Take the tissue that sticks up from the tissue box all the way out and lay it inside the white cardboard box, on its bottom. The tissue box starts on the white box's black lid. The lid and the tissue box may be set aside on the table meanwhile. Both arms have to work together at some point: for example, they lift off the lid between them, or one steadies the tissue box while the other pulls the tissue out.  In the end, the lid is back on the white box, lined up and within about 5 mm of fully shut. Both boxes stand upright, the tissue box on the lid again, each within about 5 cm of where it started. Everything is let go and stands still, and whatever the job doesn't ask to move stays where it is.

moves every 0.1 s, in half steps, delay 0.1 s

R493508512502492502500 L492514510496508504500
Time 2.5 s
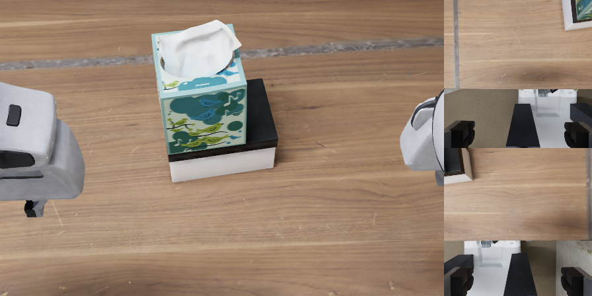C556 R565646341500600501600500504079e573560226 L441647332498600497600503504078e448559220

R487518523504484506500 L485528519490514510500
R472536547507472512500 L474554541481526515500
R465548560511462515500 L467570555477536519500
R461550568513458517500 L471586557475540515500
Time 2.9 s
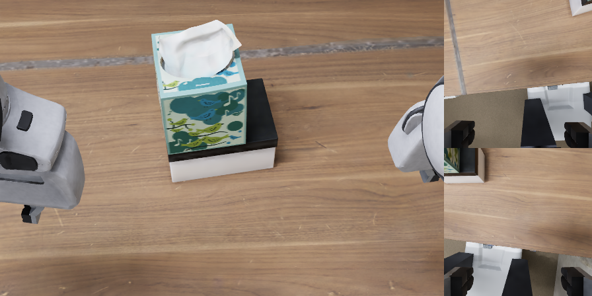C556 R561651347494600505598505521079e574557233 L437655336488599488599510487078e448556233

R463550566513458517500 L480592553476542509500
R463546566511458517500 L494596550476544499487
R463548566511458517500 L502600548478544493487
R463548566511458517500 L518602545481544485484
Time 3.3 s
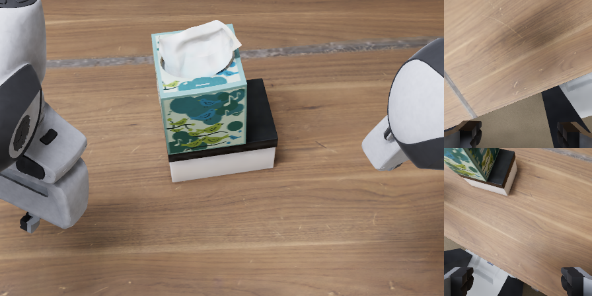C556 R553661360480598509585512552079e576554254 L435675346479595476588508454063e446554263

R465548566513458517500 L526600541483542479490
R463546564511458517500 L540592540489540473481
R463546564511460517500 L548588540491538470493
R465546562511460517500 L560576543498536464480
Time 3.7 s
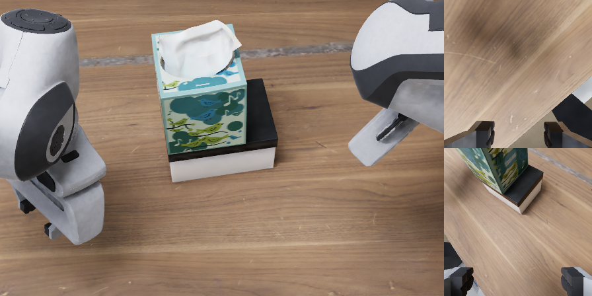C556 R546671373466594509562515577079e570555274 L441696354486595472569489428035e445562287

R465544562511460517500 L564568547502534460494
R465542560511462515500 L566548551508530458481
R467542561511462515500 L566536553510526456494
R467544557509462514500 L563514565518522455492
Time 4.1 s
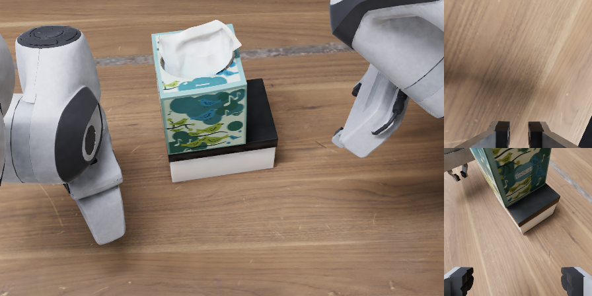C556 R538680386455589505535512593079e561561292 L455709364507597476543475413009e442570300

R467542559509464516500 L559502571522520455500
R467540559509464514500 L547484576526516457500
R467540557509464514500 L540472580528510457500
R470538553509466512500 L520454587532506459500
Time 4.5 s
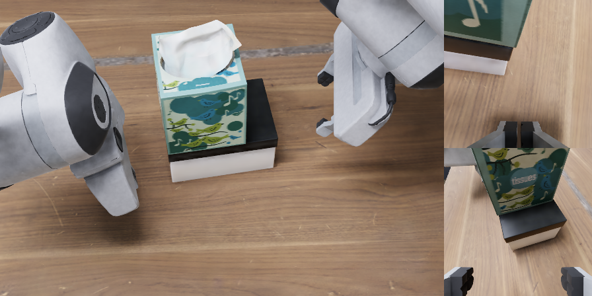C556 R532689397445584497507508599079e557571307 L467708379534593489522481404003e434576305

R472538553509468514500 L508446586534504462500
R478530539508476510500 L501454570527502469500
R485522529504482508500 L502468550521500477500
R491508514502490502500 L505488522511500488500
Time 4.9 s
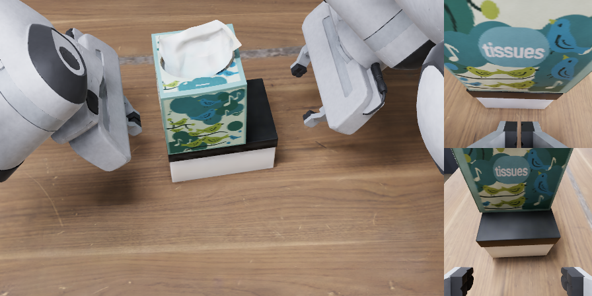C556 R526697406440579490486501599079e556581318 L468698395556583507517497401003e422579306

R496500504 L504496508e480510499
Le488506499
hold
hold
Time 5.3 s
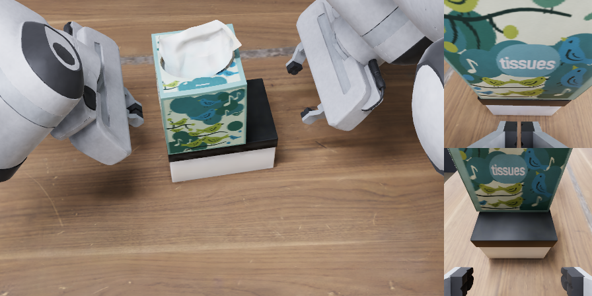C556 R526697407440579489483501599079e556582319 L469697397558581510517500401003e419581306

hold
hold
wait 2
R486520495 L510518496
R472538489 L522536495
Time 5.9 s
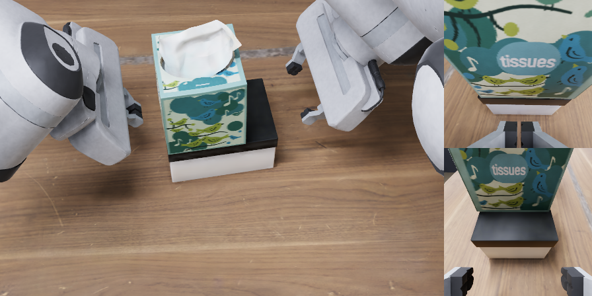C556 R525697407440579489483501598079e556583319 L469697397558581510517500401003e419582306

R461544488 L532542497
R462534492502502502500 L532532501e491532522
R474510499 L522512505e487520511
R484502499 L514502507
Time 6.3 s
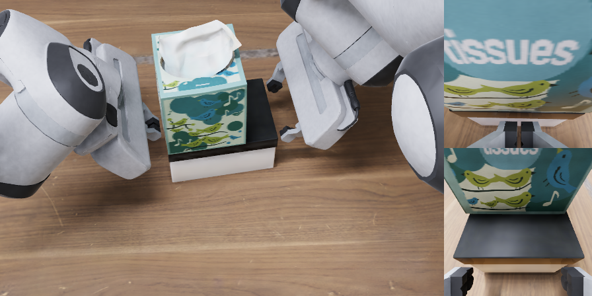C556 R518704404440579489483501599079e553585321 L475704396558581510517500401003e418586310

R486500497 L512498505
R482500497 L518498505
R482500497 L518498503
R482500497 L516498503
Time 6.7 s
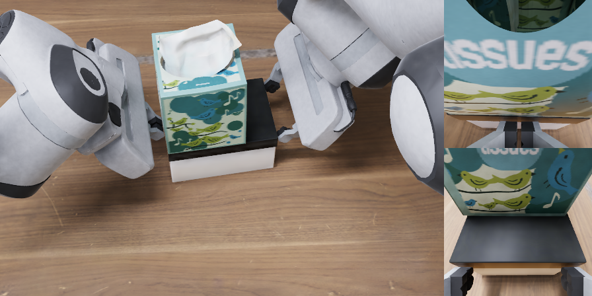C556 R518704405440579490484500599079e553585321 L476704397558581510517500402003e417587310

R482500497 L516498501
R482500497 L516498501
R482500497 L516498501
R482500497 L516498501
R482500497 L516498501
R482500497 L516498501
R482492497 L516488501
R482482497 L516480501
R482466497 L516462501
R482454495 L516452499
R487456469 L521452473
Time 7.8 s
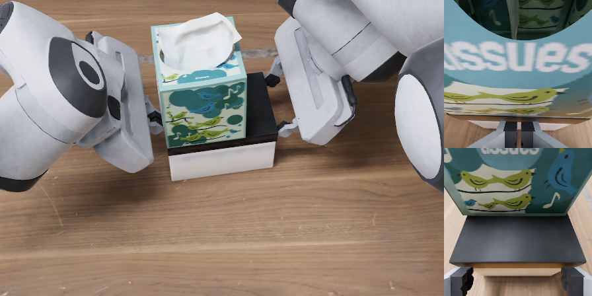C556 R518700405440579491484500599079e554583319 L475700397558581511518501402003e418584308

R493462444 L526458447
R498480410 L532476413e484464455
R499490398 L533488401e478472455
R497500390 L531498393
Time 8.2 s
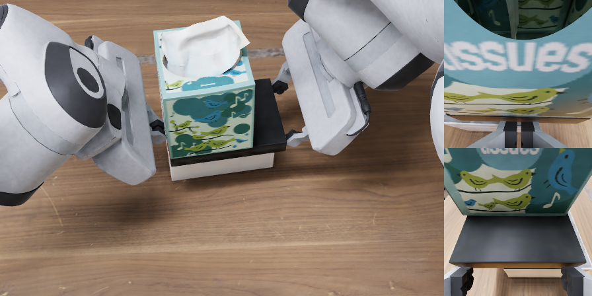C556 R520694393440579490484500599079e556574310 L478694385558581510517500402003e417577300

R497498392 L531494397
R499496394 L533492399
R501498394 L535494399
R496520404 L532518409e460516490
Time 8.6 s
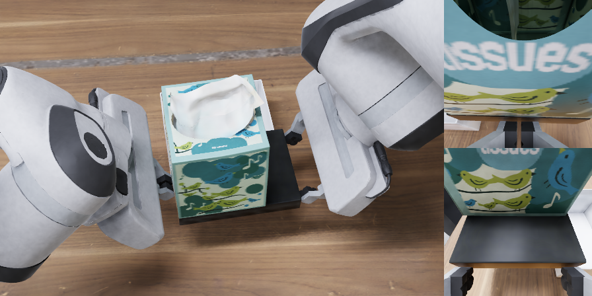C556 R524695371440579490484500599079e559566300 L481694363558581510517500402003e413573293

R494540418 L530536423e455536514
R488566453 L524562457
R483580479 L519576485
R480576501 L516572507
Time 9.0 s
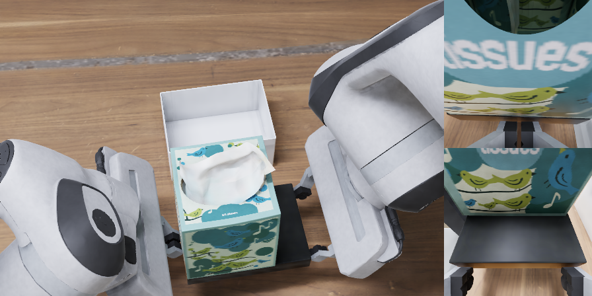C556 R526705357440580490484500599079e558565299 L483704349558581510518500402003e405580295

R482564501 L518562507
R480536501 L516538505
R480524499 L514528505
R480514499 L516514505
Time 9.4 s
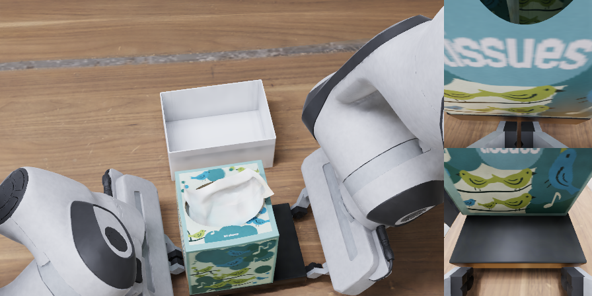C556 R526717357440580490484500599079e556573309 L484716349558581511518500402003e403591304

R480510499 L516510503
R482504499 L516504503
R482500499 L516500503
R480498499 L516498503
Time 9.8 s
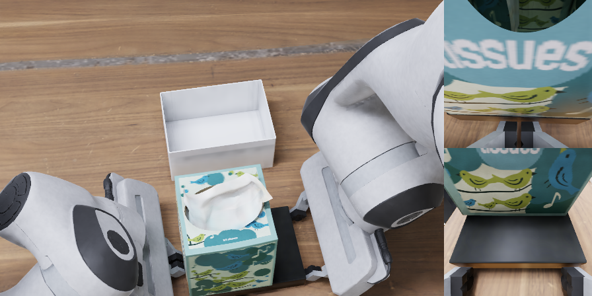C556 R526719357440580490484500599079e555574311 L484719349558581511518500402003e403593306

R480498499 L516498503
R480498497 L516498503
R482498497 L516498503
R482498497 L516498503
R482498497 L516498503
R496496500 L500494500
R512492503 L484492497
R514466503500498496500 L482490497
R512444503502498490500 L486492495
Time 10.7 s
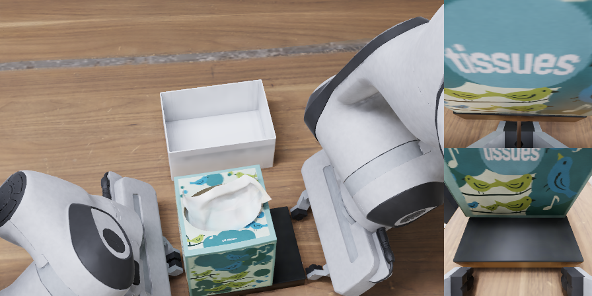C556 R527718357440579490483500599079e556573309 L482718350558581511518500402003e402593305

R500412500503498482500 L496492496
R502402498503498478500 L496490498
R508398500503498476500 L490490500
R510398498503498478500 L490490498
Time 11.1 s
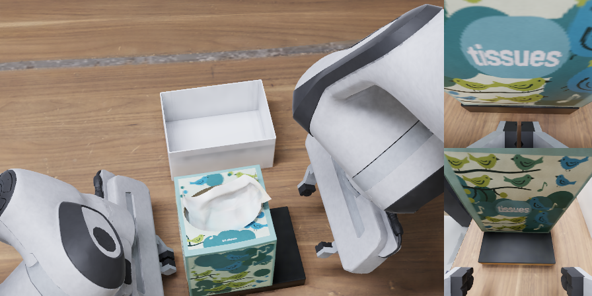C556 R528700358451587491482499598079e559563294 L481716349558581511517500402003e401591302

R504402496503498476500 L490490498
R500400496503498474500 L490488498
R482404491503496472500 L490490498
R471408487503496470500 L492490498e489494483
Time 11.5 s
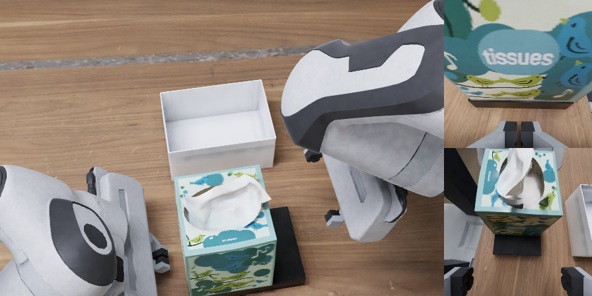C556 R528678358467594494479499598079e565555274 L479714349558581511517500402003e400589300

R441430479505498470500 L496494498e489498487
R423446474505498470500 L494496496
R421474474503498476500 L494500496
R431486481501500482500
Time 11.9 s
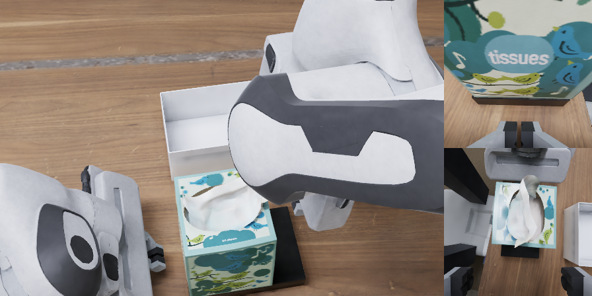C556 R515664353487599498477499597079e567553263 L478713349559580511517500402003e398588298

R466498492500500492500
R492502500
R508502504
R504500502
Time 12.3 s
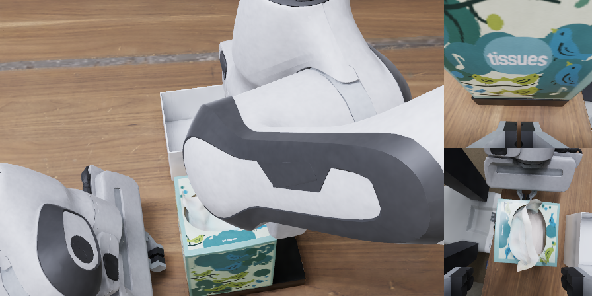C556 R508663351493600499476500597079e565553264 L478713349558580510517500402003e398588298

hold
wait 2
R486514499498502500495
R472528499498502500495
R458546500500500500492
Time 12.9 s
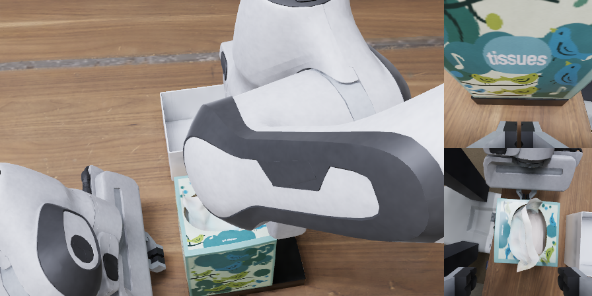C556 R507665351493600498477500597071e564554265 L478713349558581510517500401003e399588298

R454552500502500500494
R468550499500500500480
R478546499500500500490
R492530504500500500460
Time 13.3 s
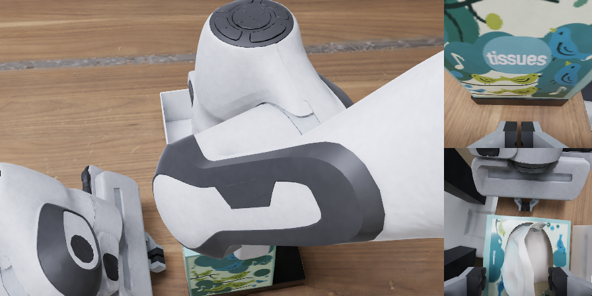C556 R499675350493600498477501597047e559555273 L478713349558581510517500401003e399588298

R496516502502500500461
R500502502500500500469
R500500500500500500491
hold
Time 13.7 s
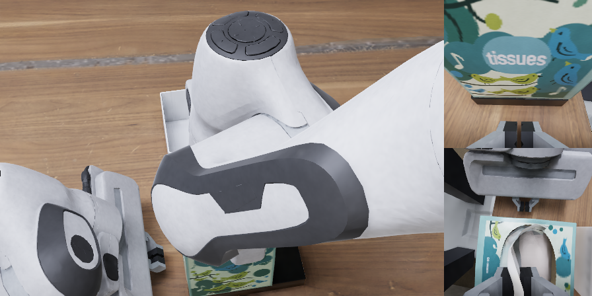C556 R498678350493600498477500597004e557556276 L478713349558581510517500401003e399588298

hold
hold
R500486500
R500472500
R500446500
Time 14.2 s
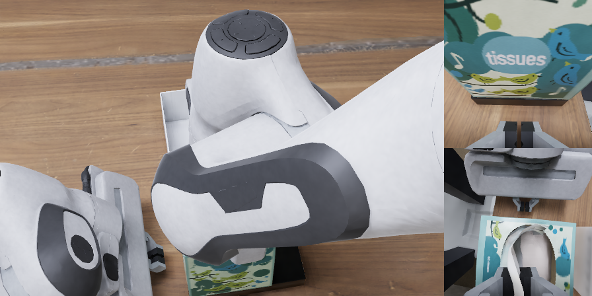C556 R498677350493600498477500597004e558556275 L478713349558581510517500401003e399588298

R500432500
R500414500
R502404500
R502400506
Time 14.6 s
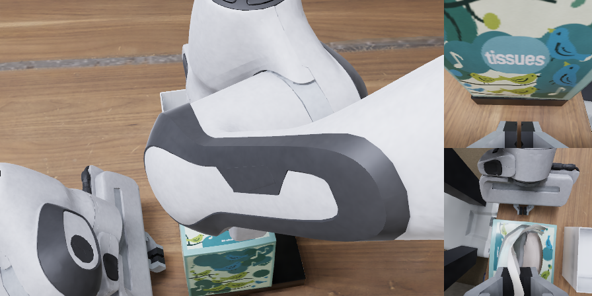C556 R498661350493600498477500597004e563554267 L478713349558581510517500401003e399588298

R501404512
R500436550498502504497
R498462582498504506497
R499494606498504508497
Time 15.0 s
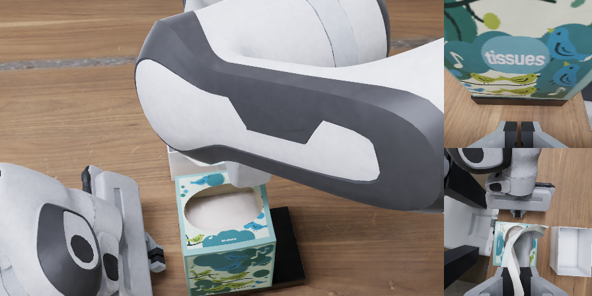C556 R499643357491600499478499598004e565554263 L478713349558581510517500401003e399588298

R493504604496502506497
R494512598498502508497
R496520598498504508497
R498542592498504508497
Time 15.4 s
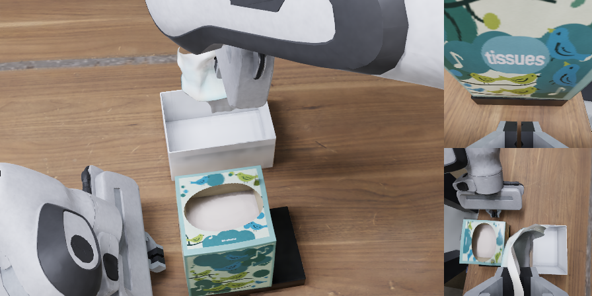C556 R498645378486599497481500598004e560557279 L478713349558581510517500401003e399588298

R494558584498502506497
R493576564500502506497
R496584550
R499576530500500504497
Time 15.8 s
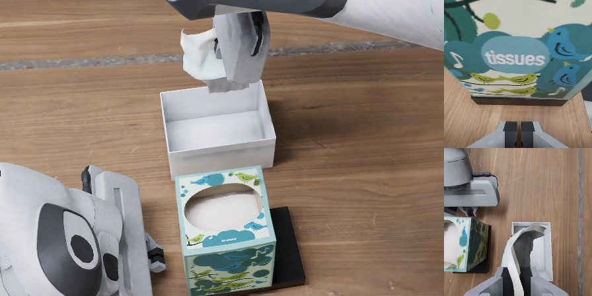C556 R498658394481598496483501599004e555563294 L478713349558581510517500401003e399588298

R497560522
R498526510
R498504504
R498494500
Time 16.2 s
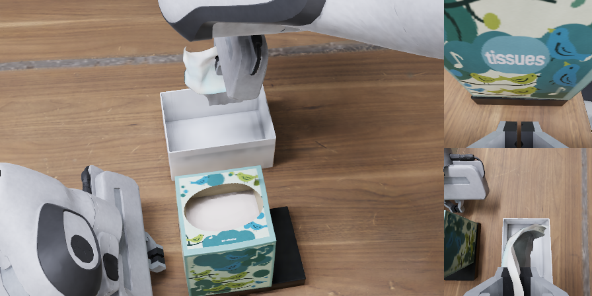C556 R498669397480598496483501599004e552568301 L478713349558581510517500401003e399588298

hold
hold
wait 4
R498522504
R498546506500502500497
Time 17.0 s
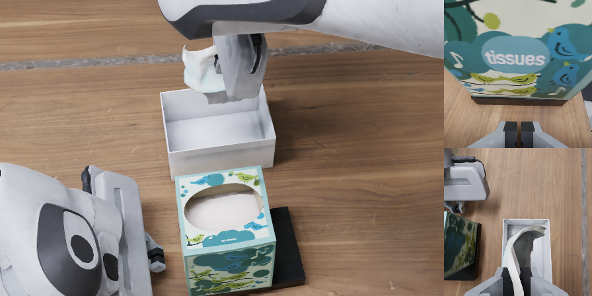C556 R498668397480598496483501599004e552568302 L478713349558581510517500401003e399588298

R498580506
R498596504
R498592502
R498582502
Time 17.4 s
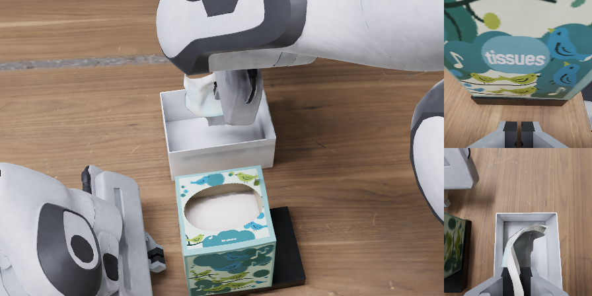C556 R497685398480598496484501599004e550573308 L478713349558581510517500401003e399588298

R500562502
R500554502
R500548502
R498546500
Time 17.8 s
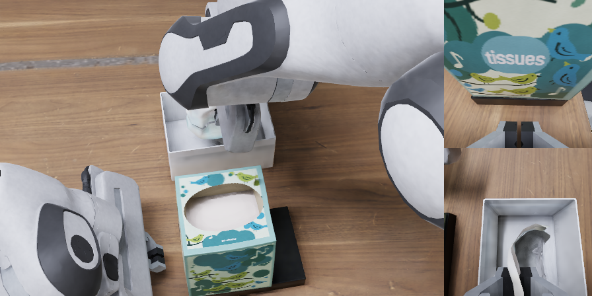C556 R497699398480598496484501599004e548580314 L478713349558581510517500401003e399588298

R498528500502500502521
R500510502502500502521
R502498502500500500518
hold
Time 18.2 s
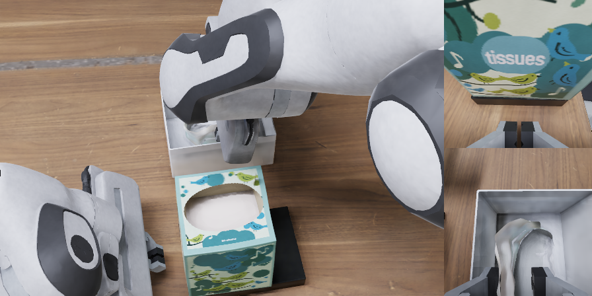C556 R497705398479598497484500599026e547583317 L478713349558581510517500401003e399588298

hold
hold
hold
hold
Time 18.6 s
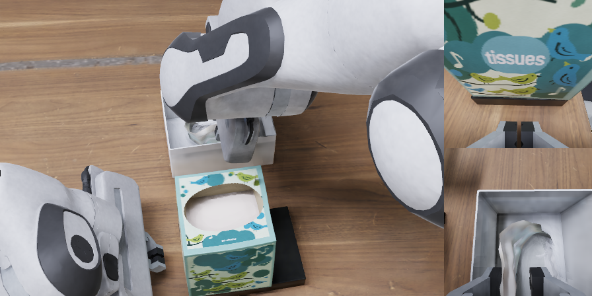C556 R497704398479598496484500599022e547582316 L478713349558581510517500401003e399588298

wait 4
R500486500
R500472500
R510444494500500504510
R523428487500500506510
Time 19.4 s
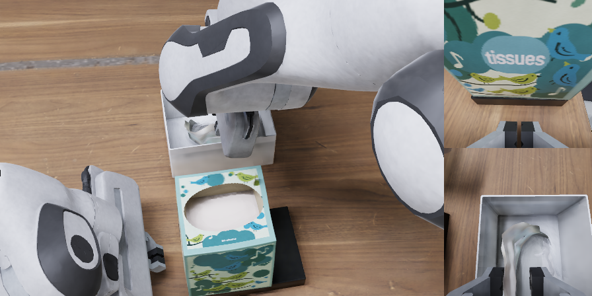C556 R497700398479598497484500599024e549580315 L478713349558581510517500401003e399588298

R561450471497500516523
R588484460495500524518
R606512455495500528524
R600508457497498528513
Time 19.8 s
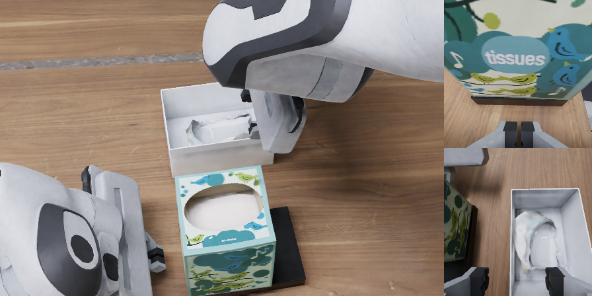C556 R511692392468595494485501599052e558571308 L478713349558581510517500401003e399588298

R581508446499498528524
R575520435497500528515
R556544422497500522509
R536552418499500520500
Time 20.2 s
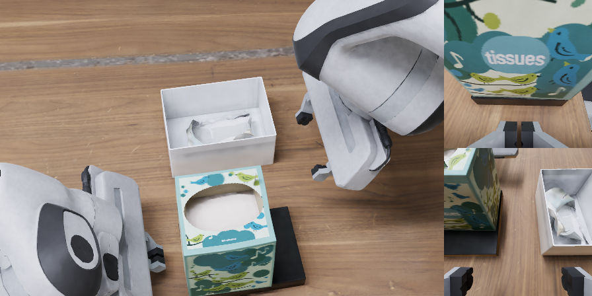C556 R529696380451587491484501599079e569568305 L478713349558581510517500401003e399588298

R512558414501500516500
R506564416501500514500
R503554436500500510500
R504540454500500508500
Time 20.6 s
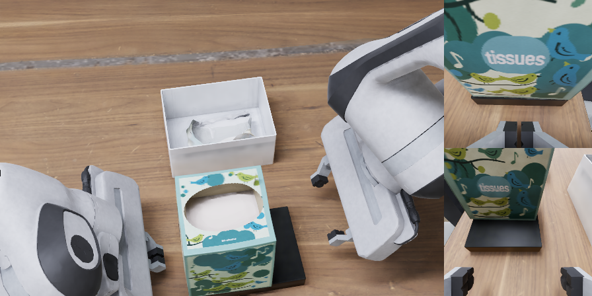C556 R533708362441580489483501599078e573569306 L478713349558581510517500401003e399588298

R501514482
R498504494
hold
hold
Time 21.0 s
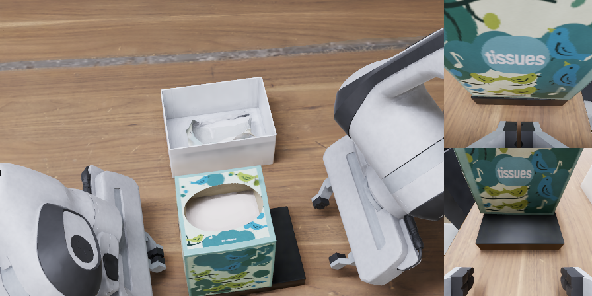C556 R533712358439579489483501598078e575570308 L478713349558581510517500401003e399588298

hold
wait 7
R488518499 L510516502
R476538499 L518532503
R466542498 L530534505
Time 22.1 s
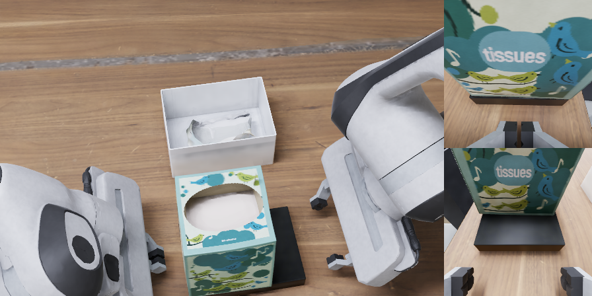C556 R532714358439579489483500599078e575571310 L478714349558581510517500401003e399589299

R464532498 L530526505
R474508501 L522510507
R480500499 L518502505
R488500499 L514500503
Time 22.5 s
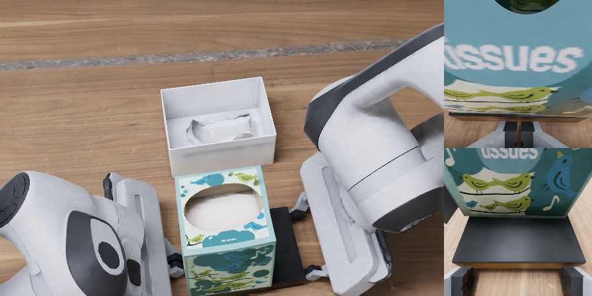C556 R526719357440579489483500599078e574576315 L483719350558581510517500401003e402594306

R482500497 L518500503
R482500497 L518500503
R482500497 L518498501
R482500497 L518498501
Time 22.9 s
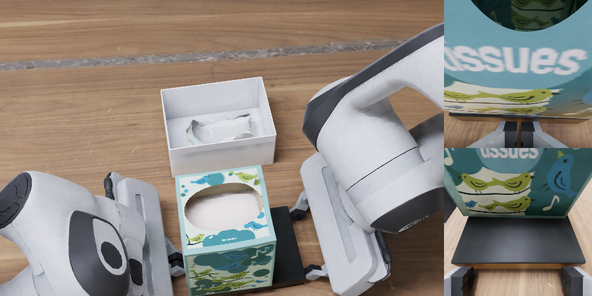C556 R526719357440579490483500599078e574576315 L484719350558581510517500402003e402593306

R482500497 L518498501
R482500497 L516498501
R482500497 L516498501
R482500497 L516498501
R482500497 L518498501
R484490497 L518490501
R484482497 L516480501
R482454501 L516450507
R480434505500498504500 L514426509500502500500
R478414509 L513402513
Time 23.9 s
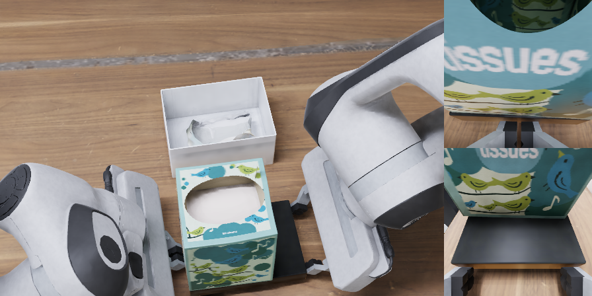C556 R526714358440579491484499599078e573573311 L484714351557581511517501402003e404589303

R480412509500498504500 L513396513500502500500
R476420533500498506500 L512404537502500500500
R473430557500498506500 L507418558
R472464589500498508500 L508454590502500500500
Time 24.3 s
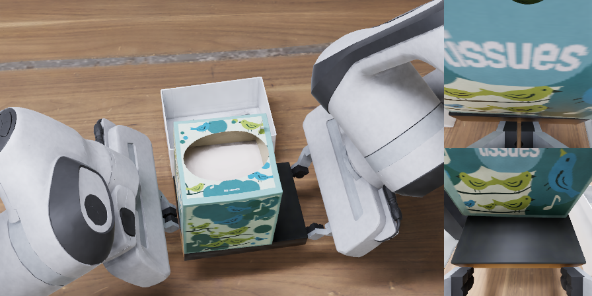C556 R524697365439579493484496599078e571565301 L482695358555583512517503402003e408575291

R471488603500498508500 L507482604504502500500
R469506609502498506500 L505502612504502502500
R471502609502498506500 L505504610502502502500
R469496599 L503504602502502502500
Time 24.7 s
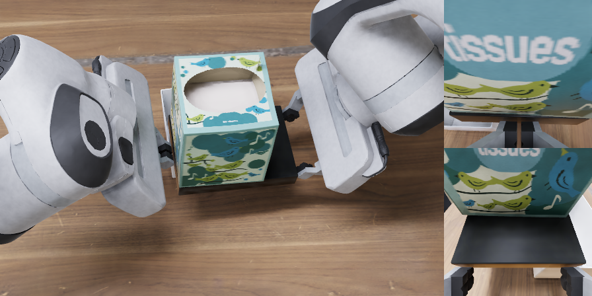C556 R522695387436576495484493598078e573572310 L480691379553583515517507402003e413575296

R472500589500498506500 L506506592502500502500e508540550
R475514559 L509516560e500538540
R476518535 L510522539
R482508509 L514514511
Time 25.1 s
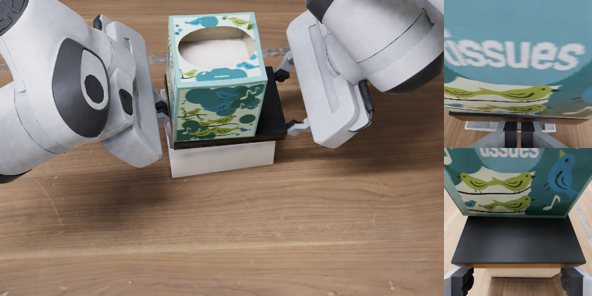C556 R520697403434575496484491598078e574580319 L478693396551584516517508402003e415582304

R484496501 L516502503
R484492497 L516496499
R482494495 L516498499
R482494495 L516498499
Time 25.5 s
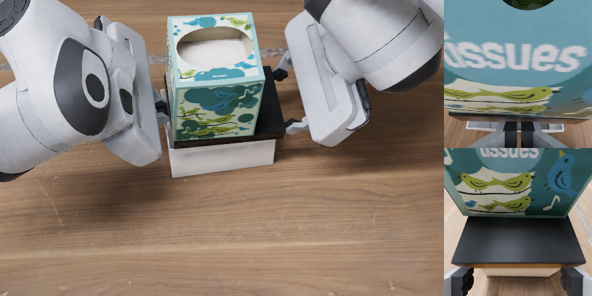C556 R520698404434575496484491598078e574582321 L478695397551584516517508402003e415583306

R484494495 L516498499
R484494495 L516498499
R484494495 L516498499
R484502495 L516506499
R484510495 L516514499
R482512497 L516514499
R480506501 L514508503
R474498505 L506500508
R468496509 L502500510
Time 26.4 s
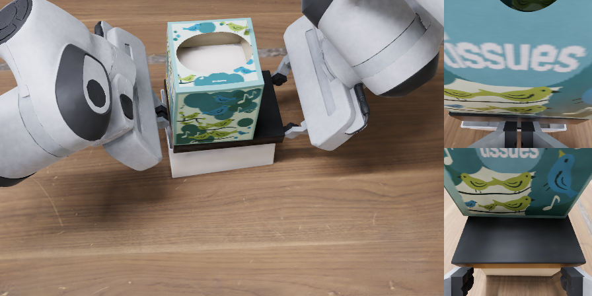C556 R519700404434575496484492598078e574584322 L478697397551584516517508402003e415585307

R465498510 L499502512
R465500510 L499502512
R474502505496500498500 L506506508498502496500
R478504501494500496500 L510512502494502492500
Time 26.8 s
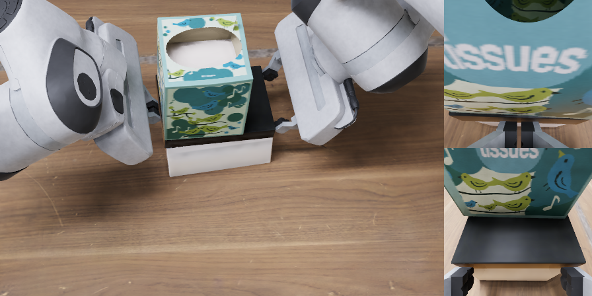C556 R516701407434575496484492598078e572585323 L474698399551584516517508402003e413586307

R482508499490498492500 L514520501492502490500
R482510501488498491500 L514524503491500488500
R482512501490498494500 L516522503492500490500
R484514499494500496500 L516518501494502492500
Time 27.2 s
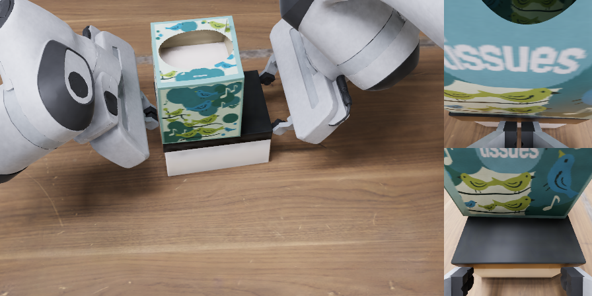C556 R516703407439578491484498599078e570587324 L474702400556582511517502402003e410591309

R484508497 L516508499
R484504497 L518500499
R484502497 L518500499
R484502497 L516500499
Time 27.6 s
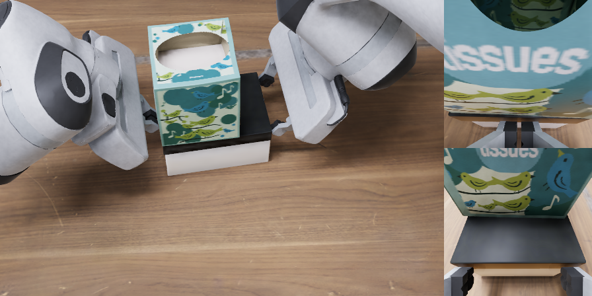C556 R516704407440579490484500599078e569587325 L473704400558581510517500401003e409593310

R484502497 L516500499
R484502497 L516500499
R484502497 L516500499
R484502497 L516500499
R498502500 L502498496
R514500503 L488498493
R532482505 L468478491500500498540
R550462508 L450460490500500500540
R548432506 L453432488500500500540
R540418502 L462418488500500500538
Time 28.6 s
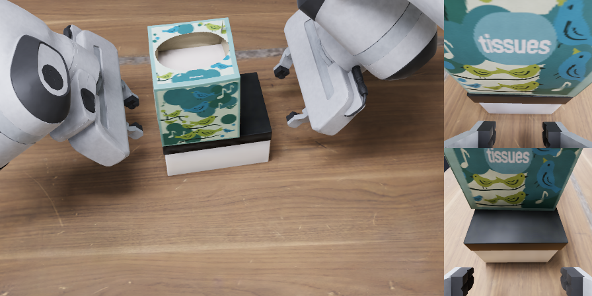C556 R522699409439579490484500599078e572585323 L466698399558581510517500401046e406589305

R526424499 L476424491500500498525
R522438499 L478438491498500500507
R512472497 L490470494
R504494496 L498492496
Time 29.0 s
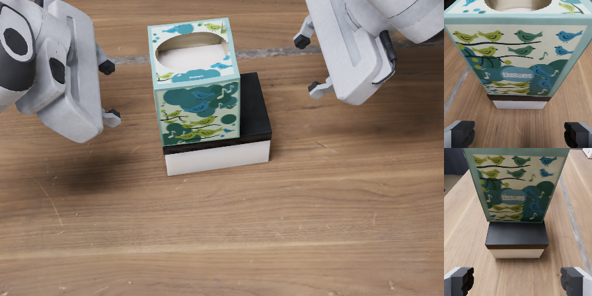C556 R528685410439579490484500599078e573578317 L461684398558581510516500401077e406581297

R498504496 L502506496
R500502500
hold
hold
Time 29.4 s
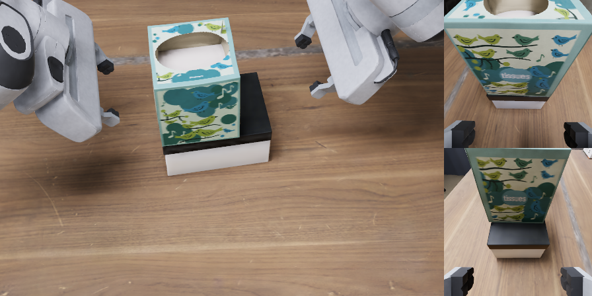C556 R528685409439579490484500599078e573578317 L461684397558581509517499401077e406580297

hold
hold
hold
hold
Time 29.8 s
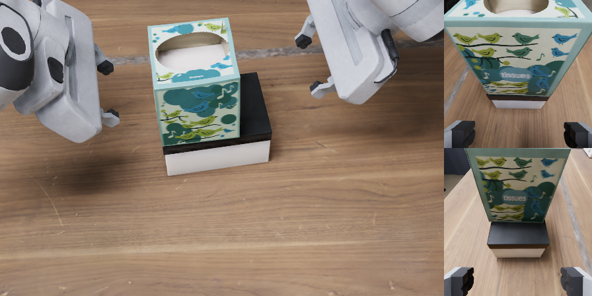C556 R528685409440579490484500599078e573578317 L461684397558581509517499401077e406580297

hold
hold
hold
hold
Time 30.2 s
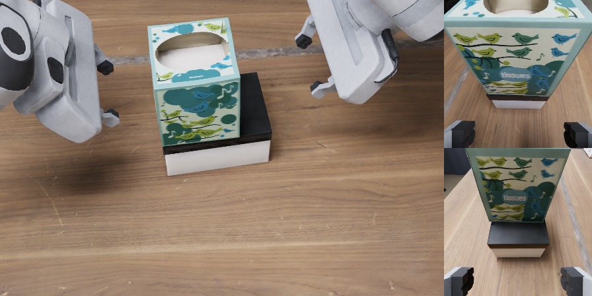C556 R528685409440579490484500599078e573578317 L461684397558581509517500401077e406580297

hold
hold
hold
hold
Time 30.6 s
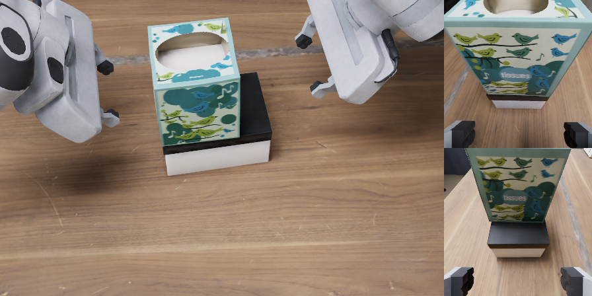C556 R528685409440579490484500599078e573578317 L461684397558581509517500401077e406580297

done
